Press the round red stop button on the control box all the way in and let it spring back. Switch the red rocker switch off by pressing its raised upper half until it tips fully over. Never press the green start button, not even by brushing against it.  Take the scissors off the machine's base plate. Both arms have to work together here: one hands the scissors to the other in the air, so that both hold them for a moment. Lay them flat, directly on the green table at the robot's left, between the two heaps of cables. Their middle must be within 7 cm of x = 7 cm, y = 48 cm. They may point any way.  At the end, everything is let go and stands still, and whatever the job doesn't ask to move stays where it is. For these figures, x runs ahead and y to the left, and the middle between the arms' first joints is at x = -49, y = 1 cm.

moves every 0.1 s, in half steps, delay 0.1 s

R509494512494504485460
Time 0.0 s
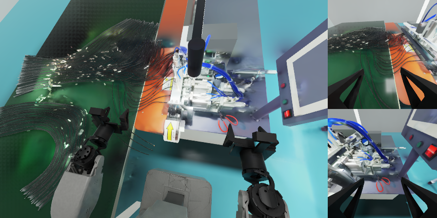C566 R551622279515536592599501483089e519610123 L431622304516536592598503481089e408611147

R517490527489506472460
R524478546483508457460
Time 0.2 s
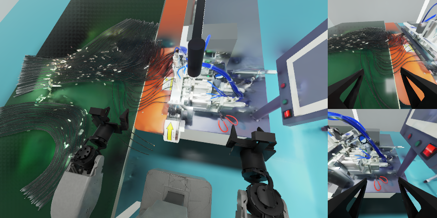C566 R553623279520539590598494481065e520610124 L431622304516536592598503481089e408611147

R535466557480510445460
R539464562477512442462
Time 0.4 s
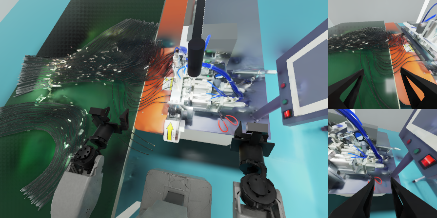C566 R555621283530542586595476479030e524613130 L431622304516536592598503481089e408611147

R539466562477510442478
R539466562479510441500
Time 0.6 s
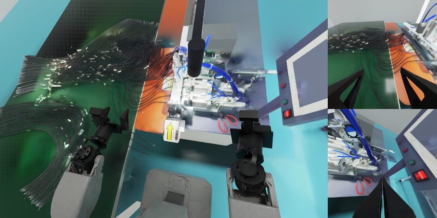C566 R559619288542542580586455478001e531615138 L431622304516536592598503481089e408611147

R542466560479512441500e522520594
R542466560477512442500e444522595
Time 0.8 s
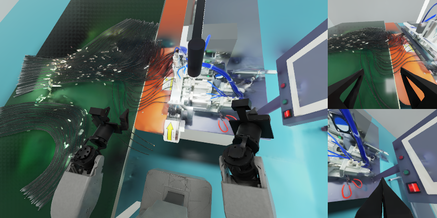C566 R562616293553538575574436480000e536617146 L431622304516536592598503481089e408611147

R536470559475514442500e403520597
R531476564470516438500e396514603
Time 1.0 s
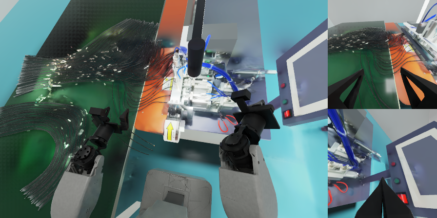C566 R567612297562532572561423482000e534619153 L431622304516536592598503481089e408611147

R540472570467520428500e407510614
R553468571470520429500e439506610
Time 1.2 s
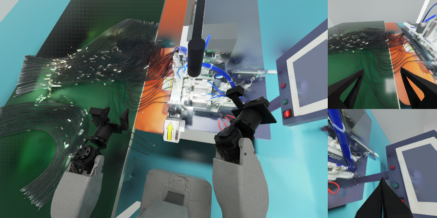C566 R568612300568528568550414486000e528620158 L431622304516536592598503481089e408611147

R557472570472516437500e464502604
R547482556479512458500e464500579
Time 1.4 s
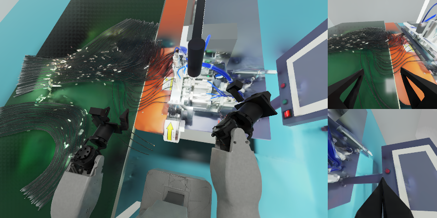C566 R573610304576520562533406490000e523620165 L431622304516536592598503481089e408611147

R534490537490506478500e460498553
R509498518
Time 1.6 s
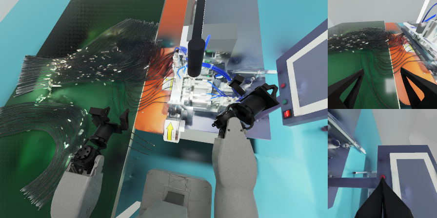C566 R579609309581513558519402496000e521620171 L431622304516536592598503481089e408611147

R493502506
R495504503
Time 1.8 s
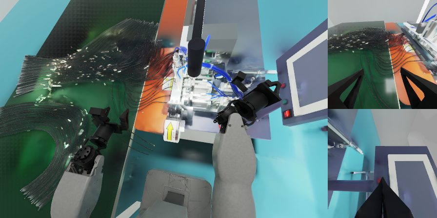C566 R579608310581512557518402495000e518620174 L431622304516536592598503481089e408611147

R497504503
R497502503
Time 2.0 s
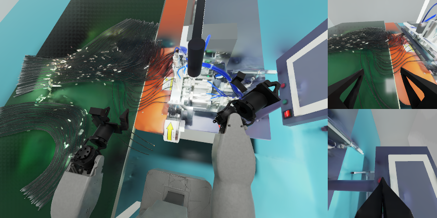C566 R579608310581512557518402495000e518620174 L431622304516536592598503481089e408611147

R497502503
R502504501
R506508500
R510506498e462496504
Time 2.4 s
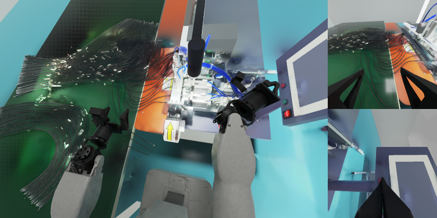C566 R579608311581513558519402495000e517620174 L431622304516536592598503481089e408611147

R514506497e456496505
R505508497
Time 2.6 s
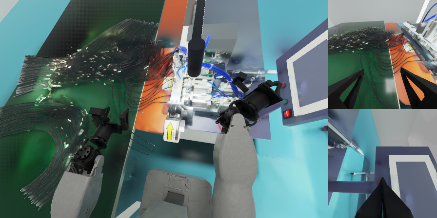C566 R581608310580512558518402495000e515620174 L431622304516536592598503481089e408611147

R500506500
R510502498
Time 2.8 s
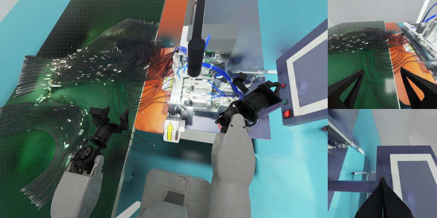C566 R580609310580513558519402495000e512620175 L431622304516536592598503481089e408611147

R512500497e490498502
R510502498e488498503
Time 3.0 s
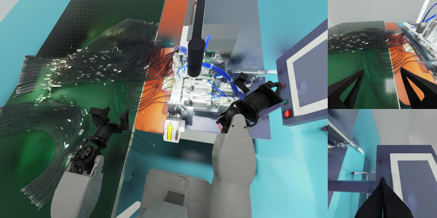C566 R581609310580513558519402495000e512620175 L431622304516536592598503481089e408611147

R511504495
R511502495
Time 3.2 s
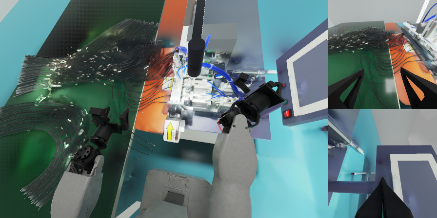C566 R582609310580513559519402495000e511620175 L431622304516536592598503481089e408611147

R513502495
R513502495
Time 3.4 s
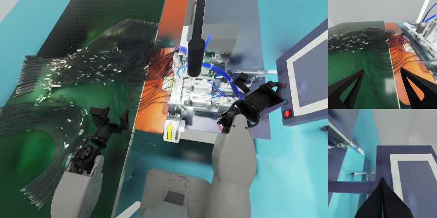C566 R582609310580513559519402495000e511620175 L431622304516536592598503481089e408611147

R513502495
R511502495
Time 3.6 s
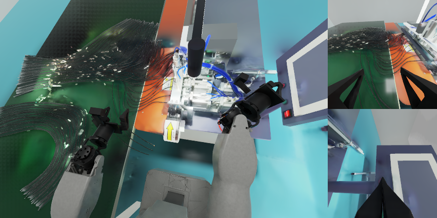C566 R582609310580513559519402495000e511620175 L431622304516536592598503481089e408611147

R511502495
R511502495
R511502495
R509502496
R509502496
R509502496
R509502496
R507502496
R509502496
R509502496
R508502498
R491496498
R475492500
R459484475
R445478452
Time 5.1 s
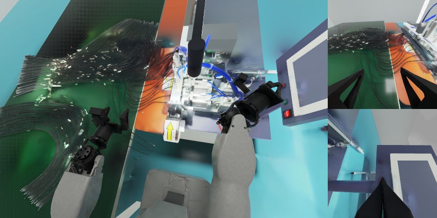C566 R581609309581513558518402496000e510619174 L431622304516536592598503481089e408611147

R450480424
R463490410
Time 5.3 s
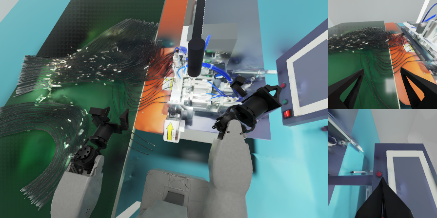C566 R576606304581512558518402495000e508619168 L431622304516536592598503481089e408611147

R485496415
R492502430
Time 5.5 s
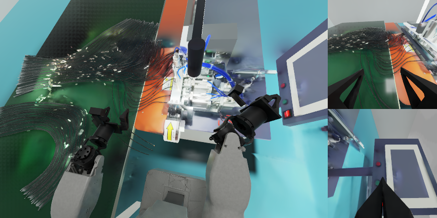C566 R574605295581513558519402495000e506618160 L431622304516536592598503481089e408611147

R495502454
R496500468
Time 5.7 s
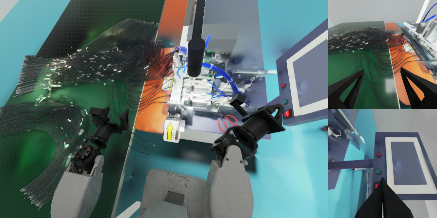C566 R574606288581513557519402496000e505617153 L431622304516536592598503481089e408611147

R493496487
R491494498e487496497
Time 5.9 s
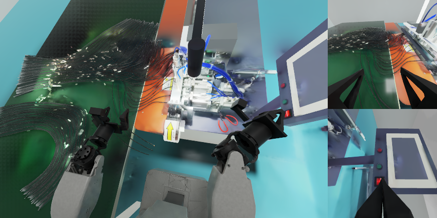C566 R574606285581514557519402496000e505617151 L431622304516536592598503481089e408611147

R491496504e486498502
R493496504
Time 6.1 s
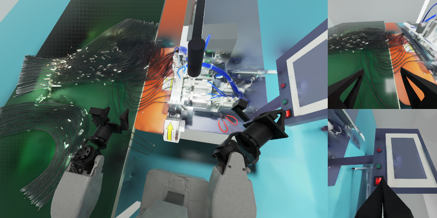C566 R575606285581513557519402496000e505617150 L431622304516536592598503481089e408611147

R489496505
R491496504
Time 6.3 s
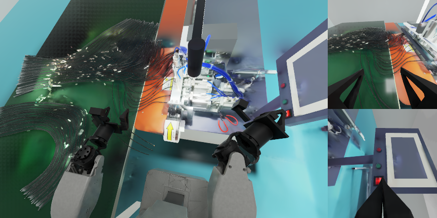C566 R575606285581513557519402496000e504617150 L431622304516536592598503481089e408611147

R493496504
R495498503
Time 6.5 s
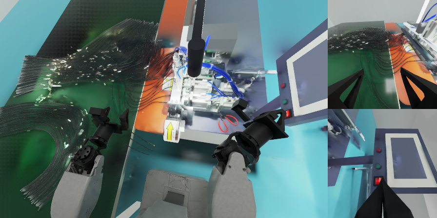C566 R574606285581513557519402496000e504617150 L431622304516536592598503481089e408611147

hold
hold
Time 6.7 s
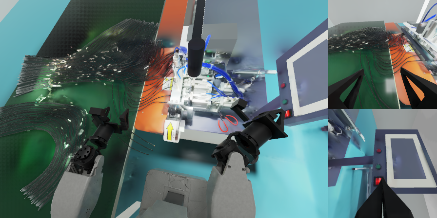C566 R574606285581513558519402496000e504617151 L431622304516536592598503481089e408611147

hold
R503500497
R509502494
R513502493
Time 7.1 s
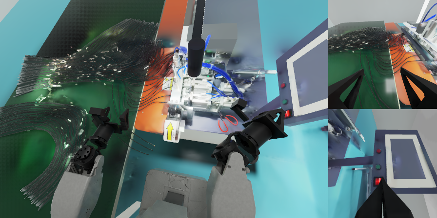C566 R574605285580513558519402496000e504617150 L431622304516536592598503481089e408611147

R515506492
R513506495
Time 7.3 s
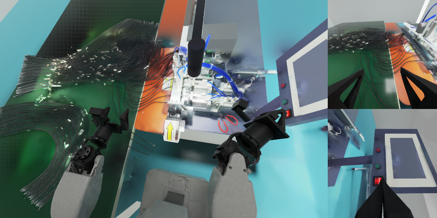C566 R575606285581513558519402496000e504617150 L431622304516536592598503481089e408611147

R512504497
R512502497
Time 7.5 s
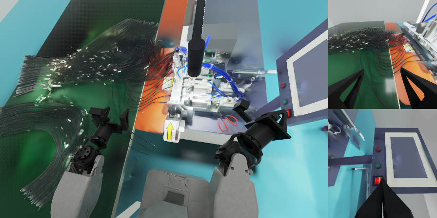C566 R576606285581513558519402496000e504617150 L431622304516536592598503481089e408611147

R512502497
R516502496
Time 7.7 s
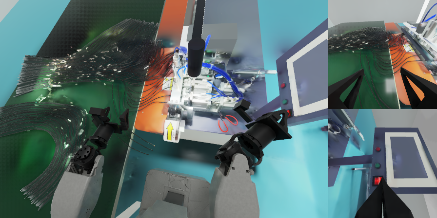C566 R576606285580513558519402496000e504617150 L431622304516536592598503481089e408611147

R517502494
R519502493
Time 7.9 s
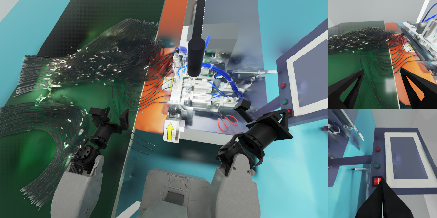C566 R576606285580513559519402496000e505617150 L431622304516536592598503481089e408611147

R519502493
R515502494
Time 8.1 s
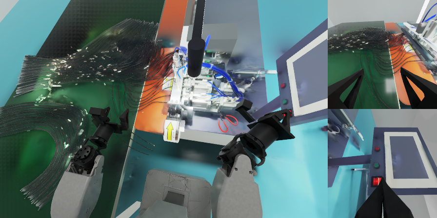C566 R577605285580513559519402495000e505617150 L431622304516536592598503481089e408611147

R511504495
R496500499
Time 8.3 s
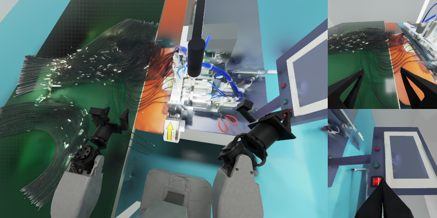C566 R577605285580513559519402495000e505617150 L431622304516536592598503481089e408611147

R476496502
R460496489
R452500481
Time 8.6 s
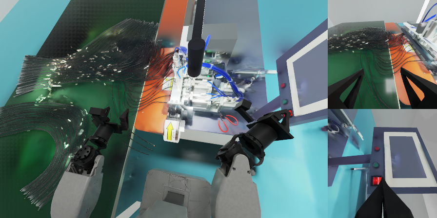C566 R575605285580512558518402496000e504617149 L431622304516536592598503481089e408611147

R474504480e500494475 Le500500500
R483510475
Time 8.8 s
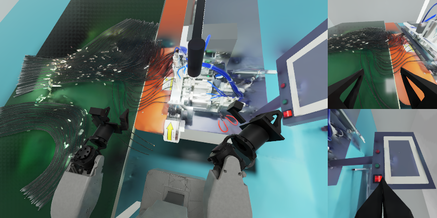C566 R570604283580513559519402495000e502616148 L431622304516536592598503481089e408611147

R494506483e519500479 Le500500500
R486506479
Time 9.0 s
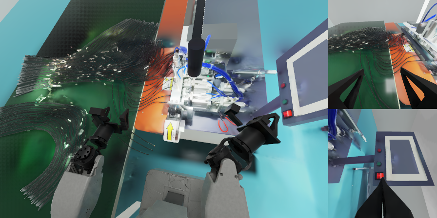C566 R569605282580513558519402495000e503615145 L431622304516536592598503481089e408611147

R488508485
R497506488e489496490
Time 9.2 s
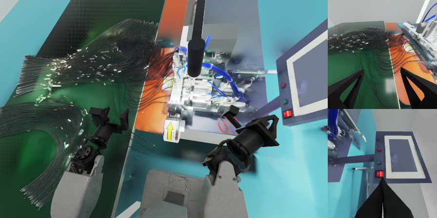C566 R567605280580512558518402496000e503615144 L431622304516536592598503481089e408611147

R503502495e489498499
hold
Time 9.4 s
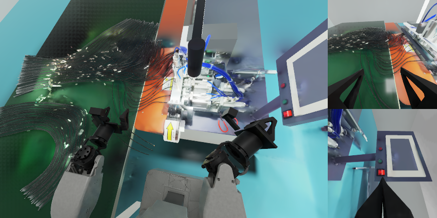C566 R567606279580513558519402496000e503615142 L431622304516536592598503481089e408611147

hold
hold
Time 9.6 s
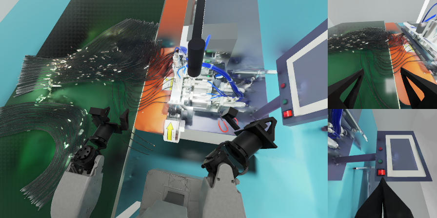C566 R567606279580513558519402496000e502614142 L431622304516536592598503481089e408611147

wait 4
R495516497505490511540
R490530492512482522540
R482552484515472535540
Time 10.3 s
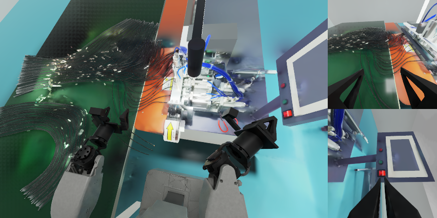C566 R566607280577515562524403493019e502614141 L431622304516536592598503481089e408611147

R477568481517466543531
R475574482512466547517e548484430
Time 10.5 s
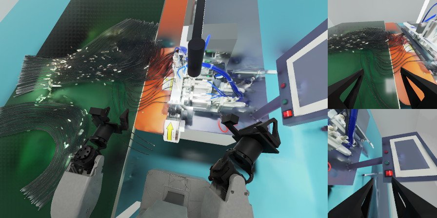C566 R564612279567521571539408490048e502612135 L431622304516536592598503481089e408611147

R475576484506468548507e567488440
R476576494501468551500
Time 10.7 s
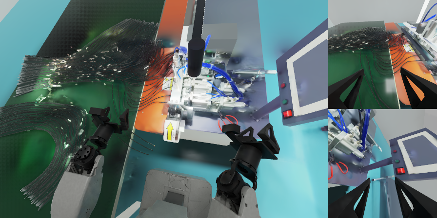C566 R561620277554529579556417492059e505611129 L431622304516536592598503481089e408611147

R481576497494470551500
R474576503489472552500e555504496
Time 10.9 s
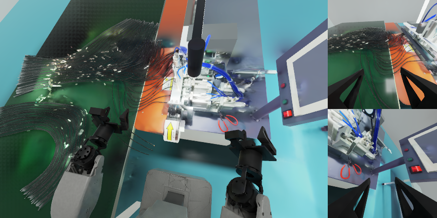C566 R559627276539538584571429499059e511610125 L431622304516536592598503481089e408611147

R471578507484472551500e566510508
R485578512479474547500
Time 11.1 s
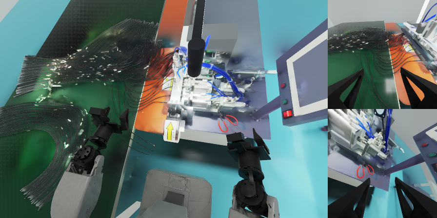C566 R555636276520548585584446510059e515610125 L431622304516536592598503481089e408611147

R488576519479478547500
R482580534479482547500
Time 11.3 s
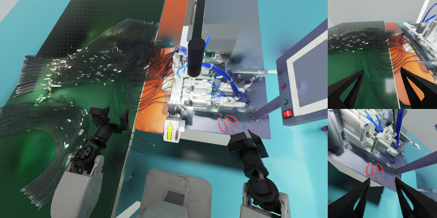C566 R553644277504557582590462522059e521612128 L431622304516536592598503481089e408611147

R483584539475486541500
R491576548476494529500
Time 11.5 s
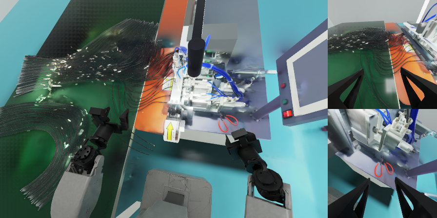C566 R550653279488563577593480530059e525614134 L431622304516536592598503481089e408611147

R499566554480500519500
R495550545485500514500
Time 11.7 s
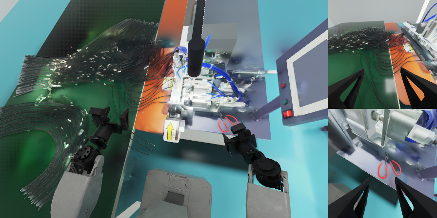C566 R550661283482568571594491533059e527617141 L431622304516536592598503481089e408611147

R490536535488498511500e519510549
R497518519493500506500
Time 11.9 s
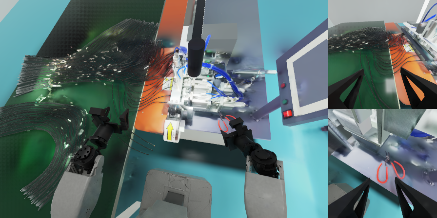C566 R549666287478570568594497533059e529618147 L431622304516536592598503481089e408611147

R502506508
hold
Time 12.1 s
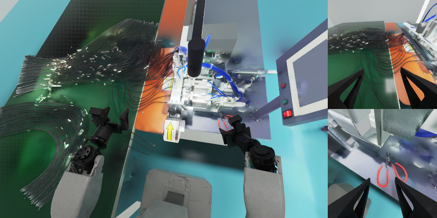C566 R549667289477571567594499533059e530619150 L431622304516536592598503481089e408611147

hold
hold
hold
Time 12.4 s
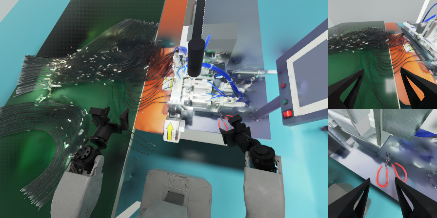C566 R549667289477571567594499533059e530619150 L431622304516536592598503481089e408611147

R498520507
R495540514
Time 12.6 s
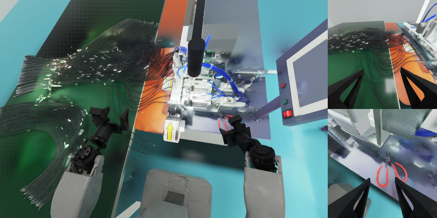C566 R549668289477571566594500533059e530619150 L431622304516536592598503481089e408611147

R494540516
R492524517
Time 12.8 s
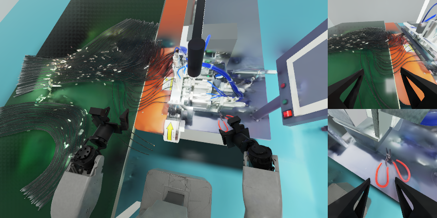C566 R549673289477572565594500533059e530619151 L431622304516536592598503481089e408611147

R493514512
R496510509
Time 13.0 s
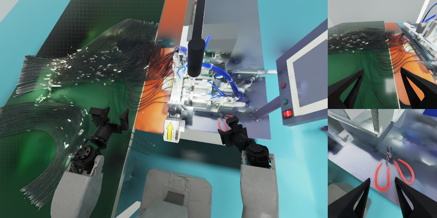C566 R549675290477572565594500533059e529619152 L431622304516536592598503481089e408611147

R497508505
R497510503
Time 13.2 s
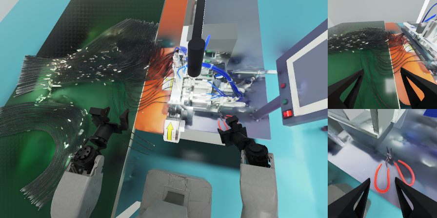C566 R549675291477572566594500533059e529619153 L431622304516536592598503481089e408611147

R496512501
R496514501
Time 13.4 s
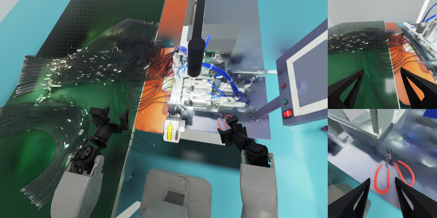C566 R549675291476571566594500533059e529619153 L431622304516536592598503481089e408611147

R496514501
R496514499
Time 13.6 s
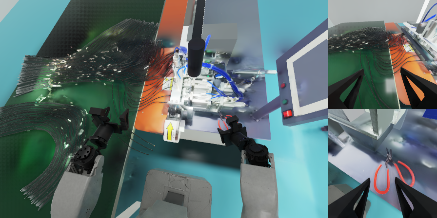C566 R549675291476571567594500534059e529619153 L431622304516536592598503481089e408611147

R496512499
R496512499
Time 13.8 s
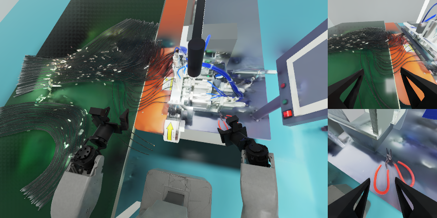C566 R549675292476570567594500534060e529619153 L431622304516536592598503481089e408611147

R496512499
R496514499
R496514499
R496512499
R496512499
R496512499
R496512499
R496512499
R496514499
R496512499500500498460
R496512499500498498460
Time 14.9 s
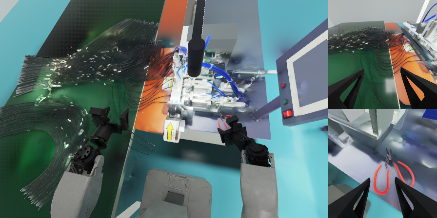C566 R548675292475570567594501534053e529619153 L431622304516536592598503481089e408611147

R501512498499502496460
R502506500499502496464
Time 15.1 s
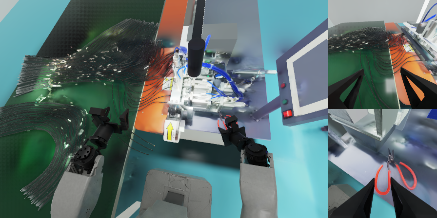C566 R547675292474570567594502535037e529619153 L431622304516536592598503481089e408611147

R504504499499502496464
R506506499499502496464
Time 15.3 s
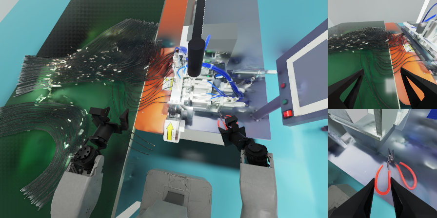C566 R547675292474570567594501535037e529619153 L431622304516536592598503481089e408611147

R504506499
R504506499
R504506499
R504506499
R504506499
R504504499
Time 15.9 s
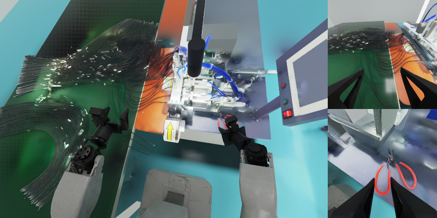C566 R547675292475570567594501534037e529619153 L431622304516536592598503481089e408611147

R504504499
R504504499
R504504499
R502504500
R502504500
R504504499
R504504499
R500496485 L500500500500500500460
R497488470 L500500500500500500460
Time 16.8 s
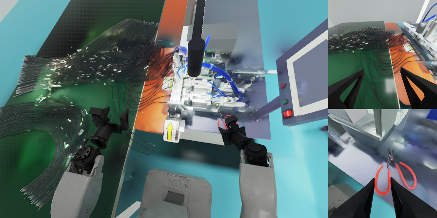C566 R547675292476570567594500534037e529619153 L431622304516536592598503481082e408611147

R489474447 L500500500500500500460
R484464436 L500500500500500500479
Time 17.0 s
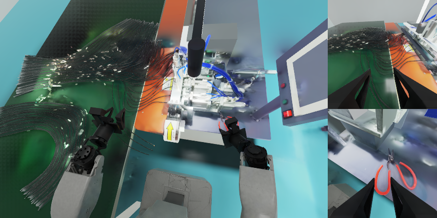C566 R548675288478571566594499533037e528619150 L431622304516536592598503481047e408611147

R481432435500490502490 L500496502499514502495
R481408435500484502490 L499494504495528505500
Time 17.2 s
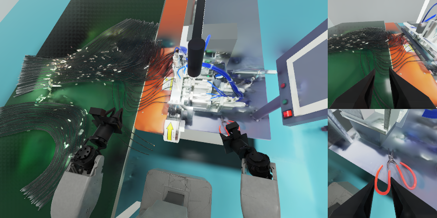C566 R546671282477572566594500534037e528617143 L432622304518537591598503479033e406611147

R468388446502478501490 L492490508496538509500
R476430471502484500490 L488486511498530509500
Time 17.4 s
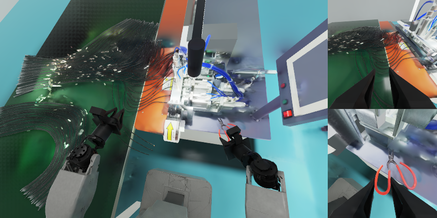C566 R544662276473572564592500539037e530615137 L432622304528539588595504468033e399611149

R462428479502480501490 L498488507498532507500
R468452487501486504490 L499492504495528505500
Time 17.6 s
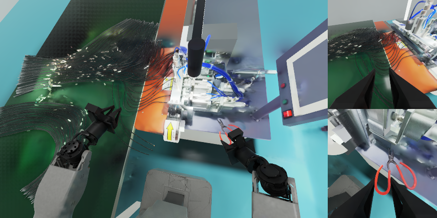C566 R542655273470572563590499543037e534614133 L431620305536540584591506458033e390610153

R443430494502480501490 L496494507496532507500e407482546
R460458496500486500490 L492492508498526509500
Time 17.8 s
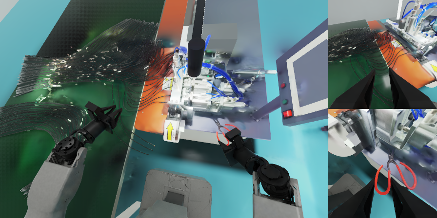C566 R538650272467572561588499548037e536613132 L432620304545542579586506449033e383609156

R433436496501476504490 L494492508496534509500
R461452500502486501490 L494492508498530507500
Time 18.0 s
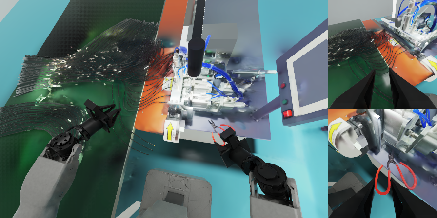C566 R533646271464572559585500553037e538613132 L432619305551545573580507440033e375607161

R438436501502478501490 L492490510498532507500
R458452505502486501490 L494490510498526507500
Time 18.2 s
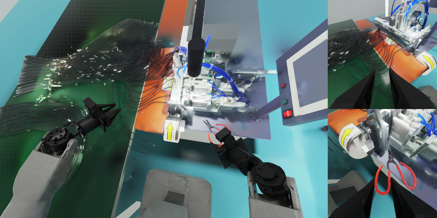C566 R529642270461573556582500557037e540613133 L432619305558547567572508431033e368605166

R435436502503476503490 L496490509496532507500
R462452504502486501490 L496490507498528507500
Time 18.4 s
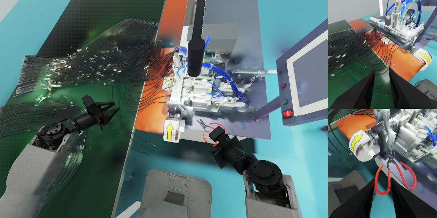C566 R523638271457572554579501562037e543613134 L431618305564549560565508424033e362602171

R435440504502478501490e511510534 L492490510498532509500
R458456506502486501490e494510526 L494490508498526507500
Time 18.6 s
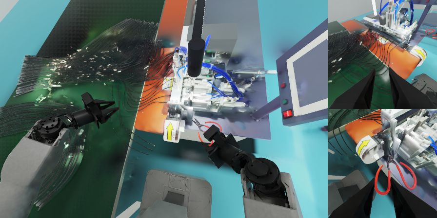C566 R519634270455573552575500566037e545613136 L431617306569551552556508417033e356599176

R426438508503478505490 L494490510496538507500
R405436518503470503490 L497486511496544507500
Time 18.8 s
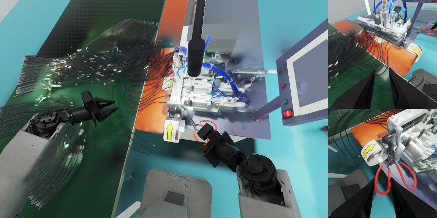C566 R514630271452573549572500570037e545614139 L431616306573553543546508412033e351596182

R425450515503476503490 L493488512496536509500
R435450527504478501490e497516571 L487480522499538511500
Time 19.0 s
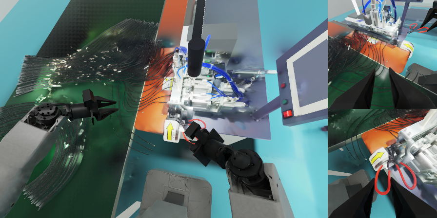C566 R503625272446572544564501577037e546615144 L431616305578555530532506405033e347592189

R411468533502474500490e481518589 L497486511498540507500
R413472524501476506490 L496492509496536507500
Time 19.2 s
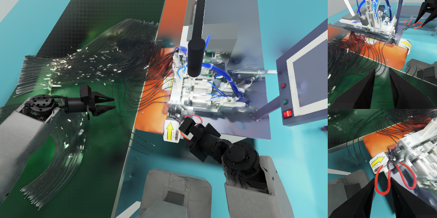C566 R498623274445573541559500581037e546617151 L431615306580558519519506402033e343589197

R423470540503480503490 L489484521500532508500
R461484524502486500490e475508548 L492484517500528506500
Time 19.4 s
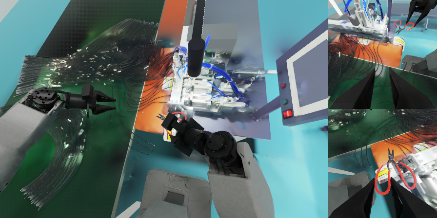C566 R489620277440571537553500585037e544618158 L431615306580560508506504400033e341586204

R424494534500478502490e456510569 L499488513498528507500
R446490530503488503490 L499492511498526507500
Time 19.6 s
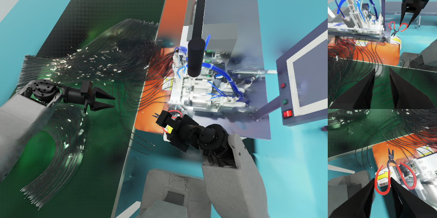C566 R485621280440573533549500587037e542619164 L430613306579561498496503400033e341584210

R418496535501480506490 L501492512498538507500
R408496550503474503490 L515502509500534506500
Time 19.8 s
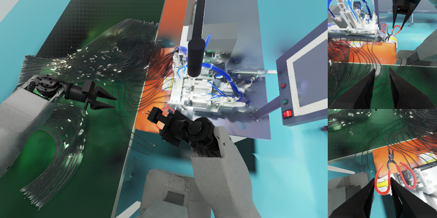C566 R478622283438572531544500590037e538620169 L431614306577563488485500401033e342583215

R383506561500468502490e439498608 L527512508501526506500e524502554
R401490556501474504490e434496591 L530514505500512502500
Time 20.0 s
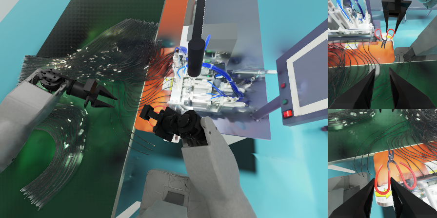C566 R469625287436573524536501593037e535620176 L432615306573565480474499403033e343582221

R423486544501482506490 L527514499
R459488517501488504490 L512512499
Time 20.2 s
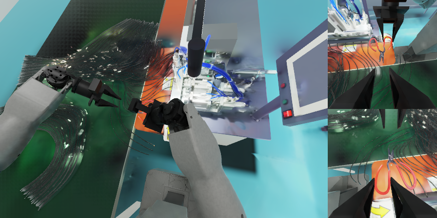C566 R460624293433572520529500596037e528619185 L435616306573565477471500404033e345583223

R486492503500494502490 L506506499
R499494496
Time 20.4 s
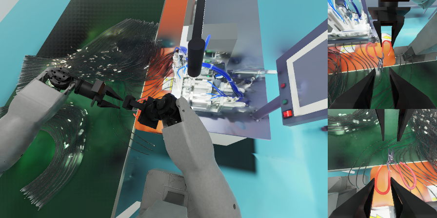C566 R456624295433572519527500596037e526619188 L436617306572565477470499405033e346584223

R499494494
R499494494
R499494494
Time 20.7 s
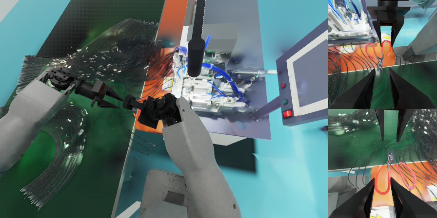C566 R456624295433572519527500596037e526619188 L436617306572565476470499405033e346584223

R499494496
R500496498
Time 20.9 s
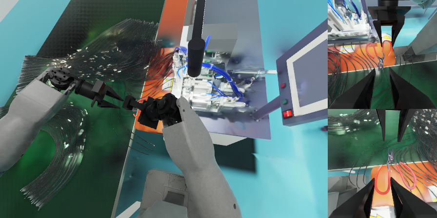C566 R456624295432571518526500597037e527619188 L436617306572565477470499405033e346584223

hold
hold
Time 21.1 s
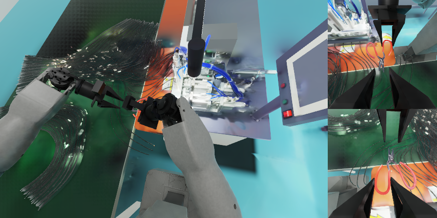C566 R456623295432571518526500597037e527619188 L436617306572565477470499405033e346584223

hold
L516514500500502498500
L532530496499504496500
L539532492
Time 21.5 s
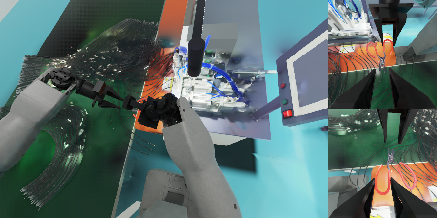C566 R456623295432571518526500597037e527619188 L437619306573565476470499405033e347585224

L534526489
L523518492e505502503
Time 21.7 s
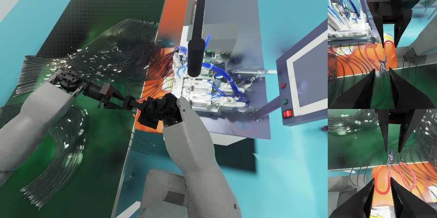C566 R456623295432571518526500597037e527619188 L441622305573564475469499405033e350587224

L516512496e499498504
L508506498
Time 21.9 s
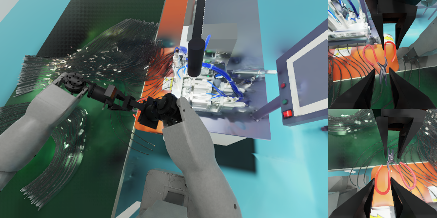C566 R456623295432571518526500597037e527619188 L444625304573564475469499405033e351588224

L502500500
L502500500
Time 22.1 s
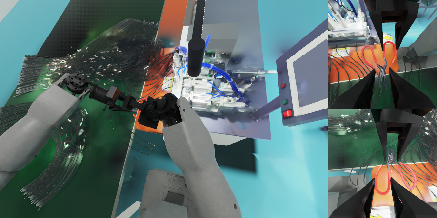C566 R456623295432571518526500597037e527619188 L445625304573564475469499405033e350588224

hold
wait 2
L500498500500500500466
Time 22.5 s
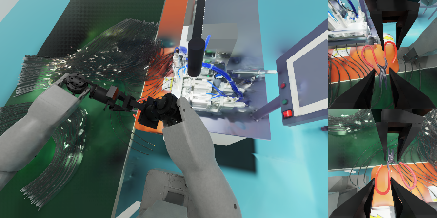C566 R456623295432571518526500597037e527619188 L445625304573564475469499405033e350588224

L500500500500500500466
L500500500500500500480
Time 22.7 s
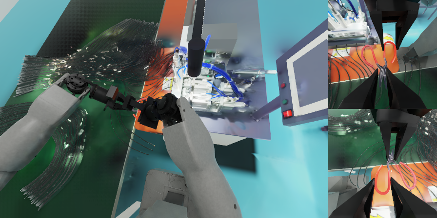C566 R456623295432571518526500597037e527619188 L445625304573564475468499405018e350588224

L500500502500498500484
L500500502500498500484
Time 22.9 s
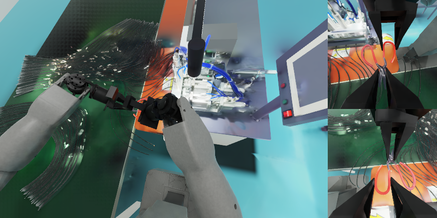C566 R457623295432571518525500597037e527619188 L445625304573564475468499405016e350588224

L500500502500500500484
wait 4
R500500500500500500514
R500500498500500500510
R498500499500500500509
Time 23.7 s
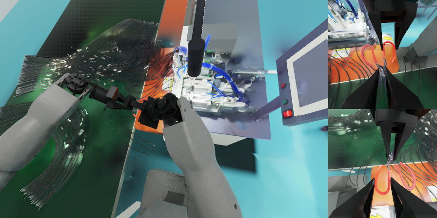C566 R457623295432571518526500597041e527619188 L445625304573564475468499405016e351588224

hold
hold
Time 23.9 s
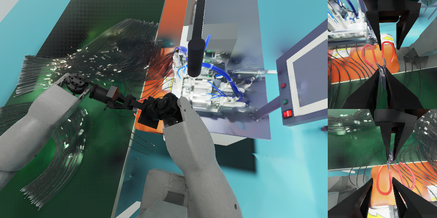C566 R457623295432571518526500597046e527619188 L445625304573564475468499405015e351588224

hold
R515484494
R529468493
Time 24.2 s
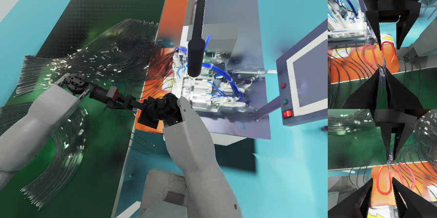C566 R457623294432571518526500597046e527619188 L445625304573564475468499405015e351588224

R551452491 L472502513500496500490
R569444497 L444502522500494502490
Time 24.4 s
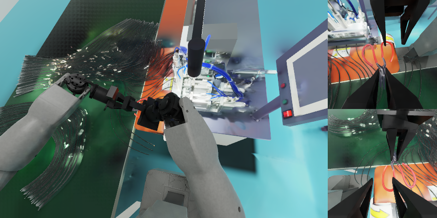C566 R459619292431570516524501597046e529619188 L444625304573563475469499405014e350588224

R565446496 L405506541500488502490
R553458499 L386510545499486502490
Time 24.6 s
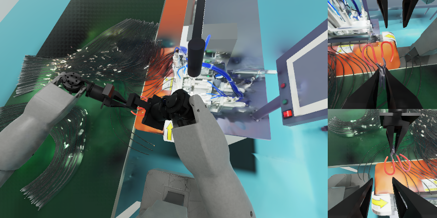C566 R465613291431570516524501597046e533619188 L438625308574564478472500404014e349586224

R529480501 L378514547499486502490
R512494505 L379514545499488504490
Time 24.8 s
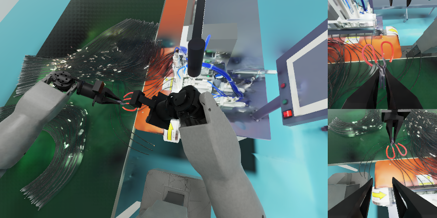C566 R469609290431571517524501597046e537618189 L427625314575564483477500403014e346584223

R506500507 L382510546499488502490
R504500507e516496506 L382508548499488502490
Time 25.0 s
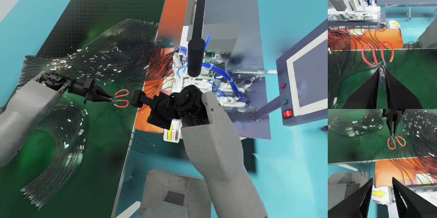C566 R470609290431571517524500597046e538618189 L415627318575565486482500402014e343581223

R504500507e516496506 L382508548499486502490
R508502508 L385504550500486502490e484470518
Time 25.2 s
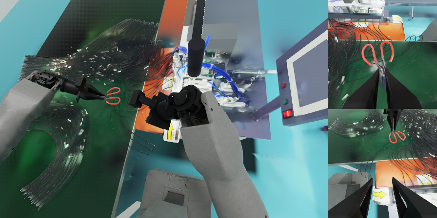C566 R469609290431570516524501597046e538618189 L404628323575565489486499401014e342579224

R508502506 L391508548500488502490e489472523
L392512546500490502490
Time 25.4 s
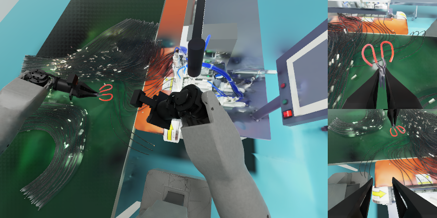C566 R470609290431571517525500597046e539618190 L393629328575565493491500400014e341577226

L412524537500492500490
L434538525
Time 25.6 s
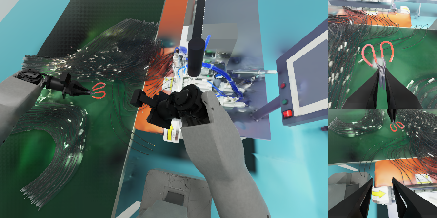C566 R470609291431571518525500597046e539618190 L381630333575566496495500400014e341575229

L462546512
L479548505e513504519
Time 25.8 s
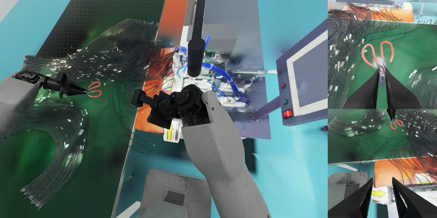C566 R470609291432571518525500597046e539618190 L375634335575566498497500400014e343576231

L492536502e505498513
Re512498505 L497520505
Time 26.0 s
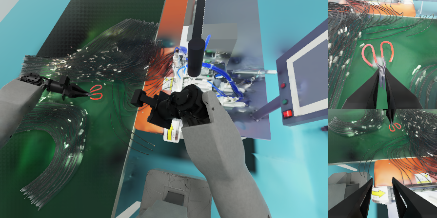C566 R470609291432571518525500597046e540618190 L373640335575566496495499400014e344576233

Re514498505 L498508507
L499510502
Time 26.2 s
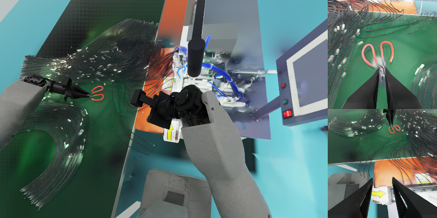C566 R470609291432571518525500597046e540618190 L373642335575566496495499400014e345576234

L501512498
L505512497
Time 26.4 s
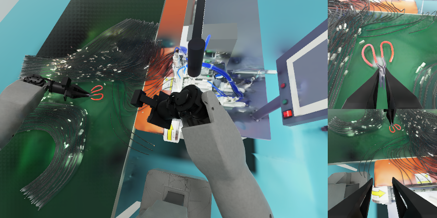C566 R470609291432571518525500597046e541617190 L372642336575566497496500400014e345576235

L504508499e494494500
L502504500e494492500
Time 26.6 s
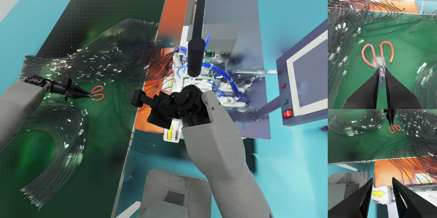C566 R470609291432571518525500597046e541617190 L373643335575566497496500400014e345577235

hold
L498498499
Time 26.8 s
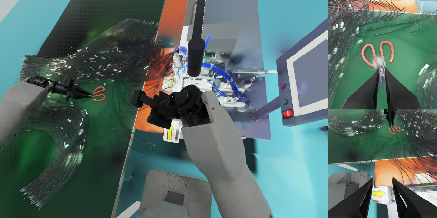C566 R470609291432571518525500597046e541617190 L374644335576565496496499400014e345576235

hold
hold
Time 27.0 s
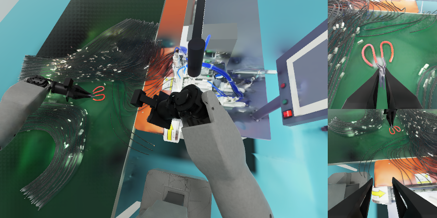C566 R470609291432571518525500597046e541617190 L374644335576565496496499400014e345576235

L498500499500498502522
L498500499500498502522
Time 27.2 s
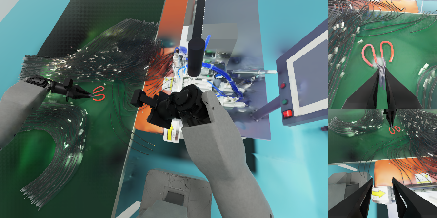C566 R470609291432571518525500597046e541617190 L373644336576565497496500400015e345576235

L499500496500500500519
hold
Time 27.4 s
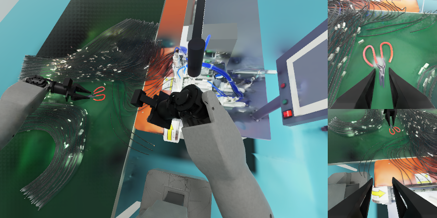C566 R470609291432571518525500597046e541617190 L373643336575566497496500400033e345576235

hold
hold
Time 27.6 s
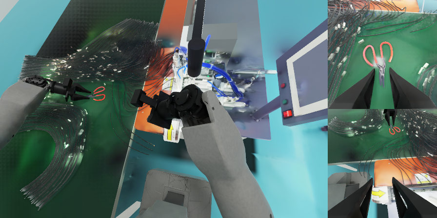C566 R470609291432571518525500597046e541617190 L373643336575566497496500400035e344576235

hold
L492478500
L482456502
L468426502
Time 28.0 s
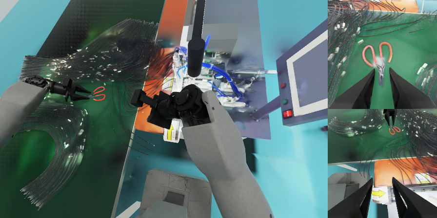C566 R470609291432571518525500597046e541617190 L373642335576565497496500400035e344575234

L456410505
L460418504
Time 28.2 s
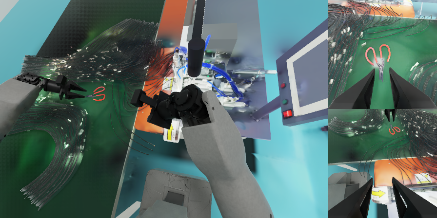C566 R470609291432571518525500597046e541617190 L370635335576565497496500400035e341572233

L468436502e466452496
L485466500e479468499
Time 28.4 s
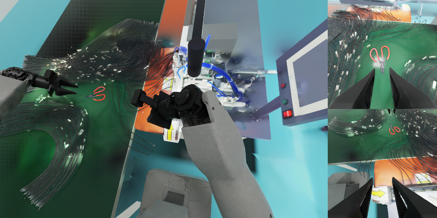C566 R470609291432571518525500597046e541617190 L365626336576565498497501400035e337568233

L494488500
L500496502
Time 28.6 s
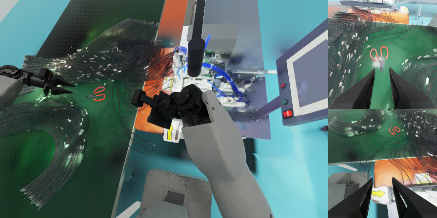C566 R470609291432571518525500597046e541617190 L364624336575566497496500400035e335565232

hold
hold
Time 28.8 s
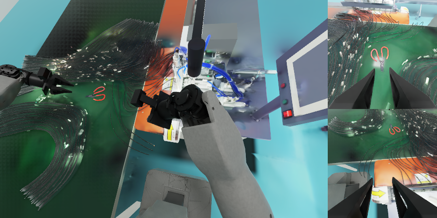C566 R470609291432571518525500597046e541617190 L364623336576565498496500400035e335565232

hold
hold
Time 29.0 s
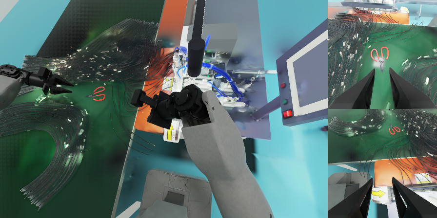C566 R470609291432571518525500597046e541617190 L364623336576565498496500400035e335565232

hold
hold
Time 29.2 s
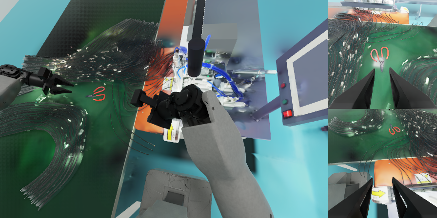C566 R470609291432571518525500597046e541617190 L364623336576565497496500400035e335565232

hold
hold
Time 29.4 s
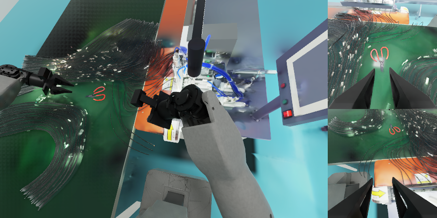C566 R470609291432571518525500597046e541617190 L364623336575566497496500400035e335565232

hold
hold
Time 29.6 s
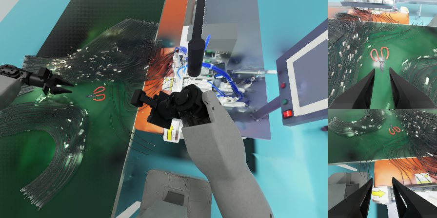C566 R470609291432571518525500597046e541617190 L364623336575566497496500400035e335565232

hold
hold
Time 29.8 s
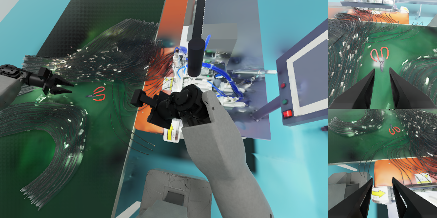C566 R470609291432571518525500597046e541617190 L364623336575566497496500400035e335565232

done
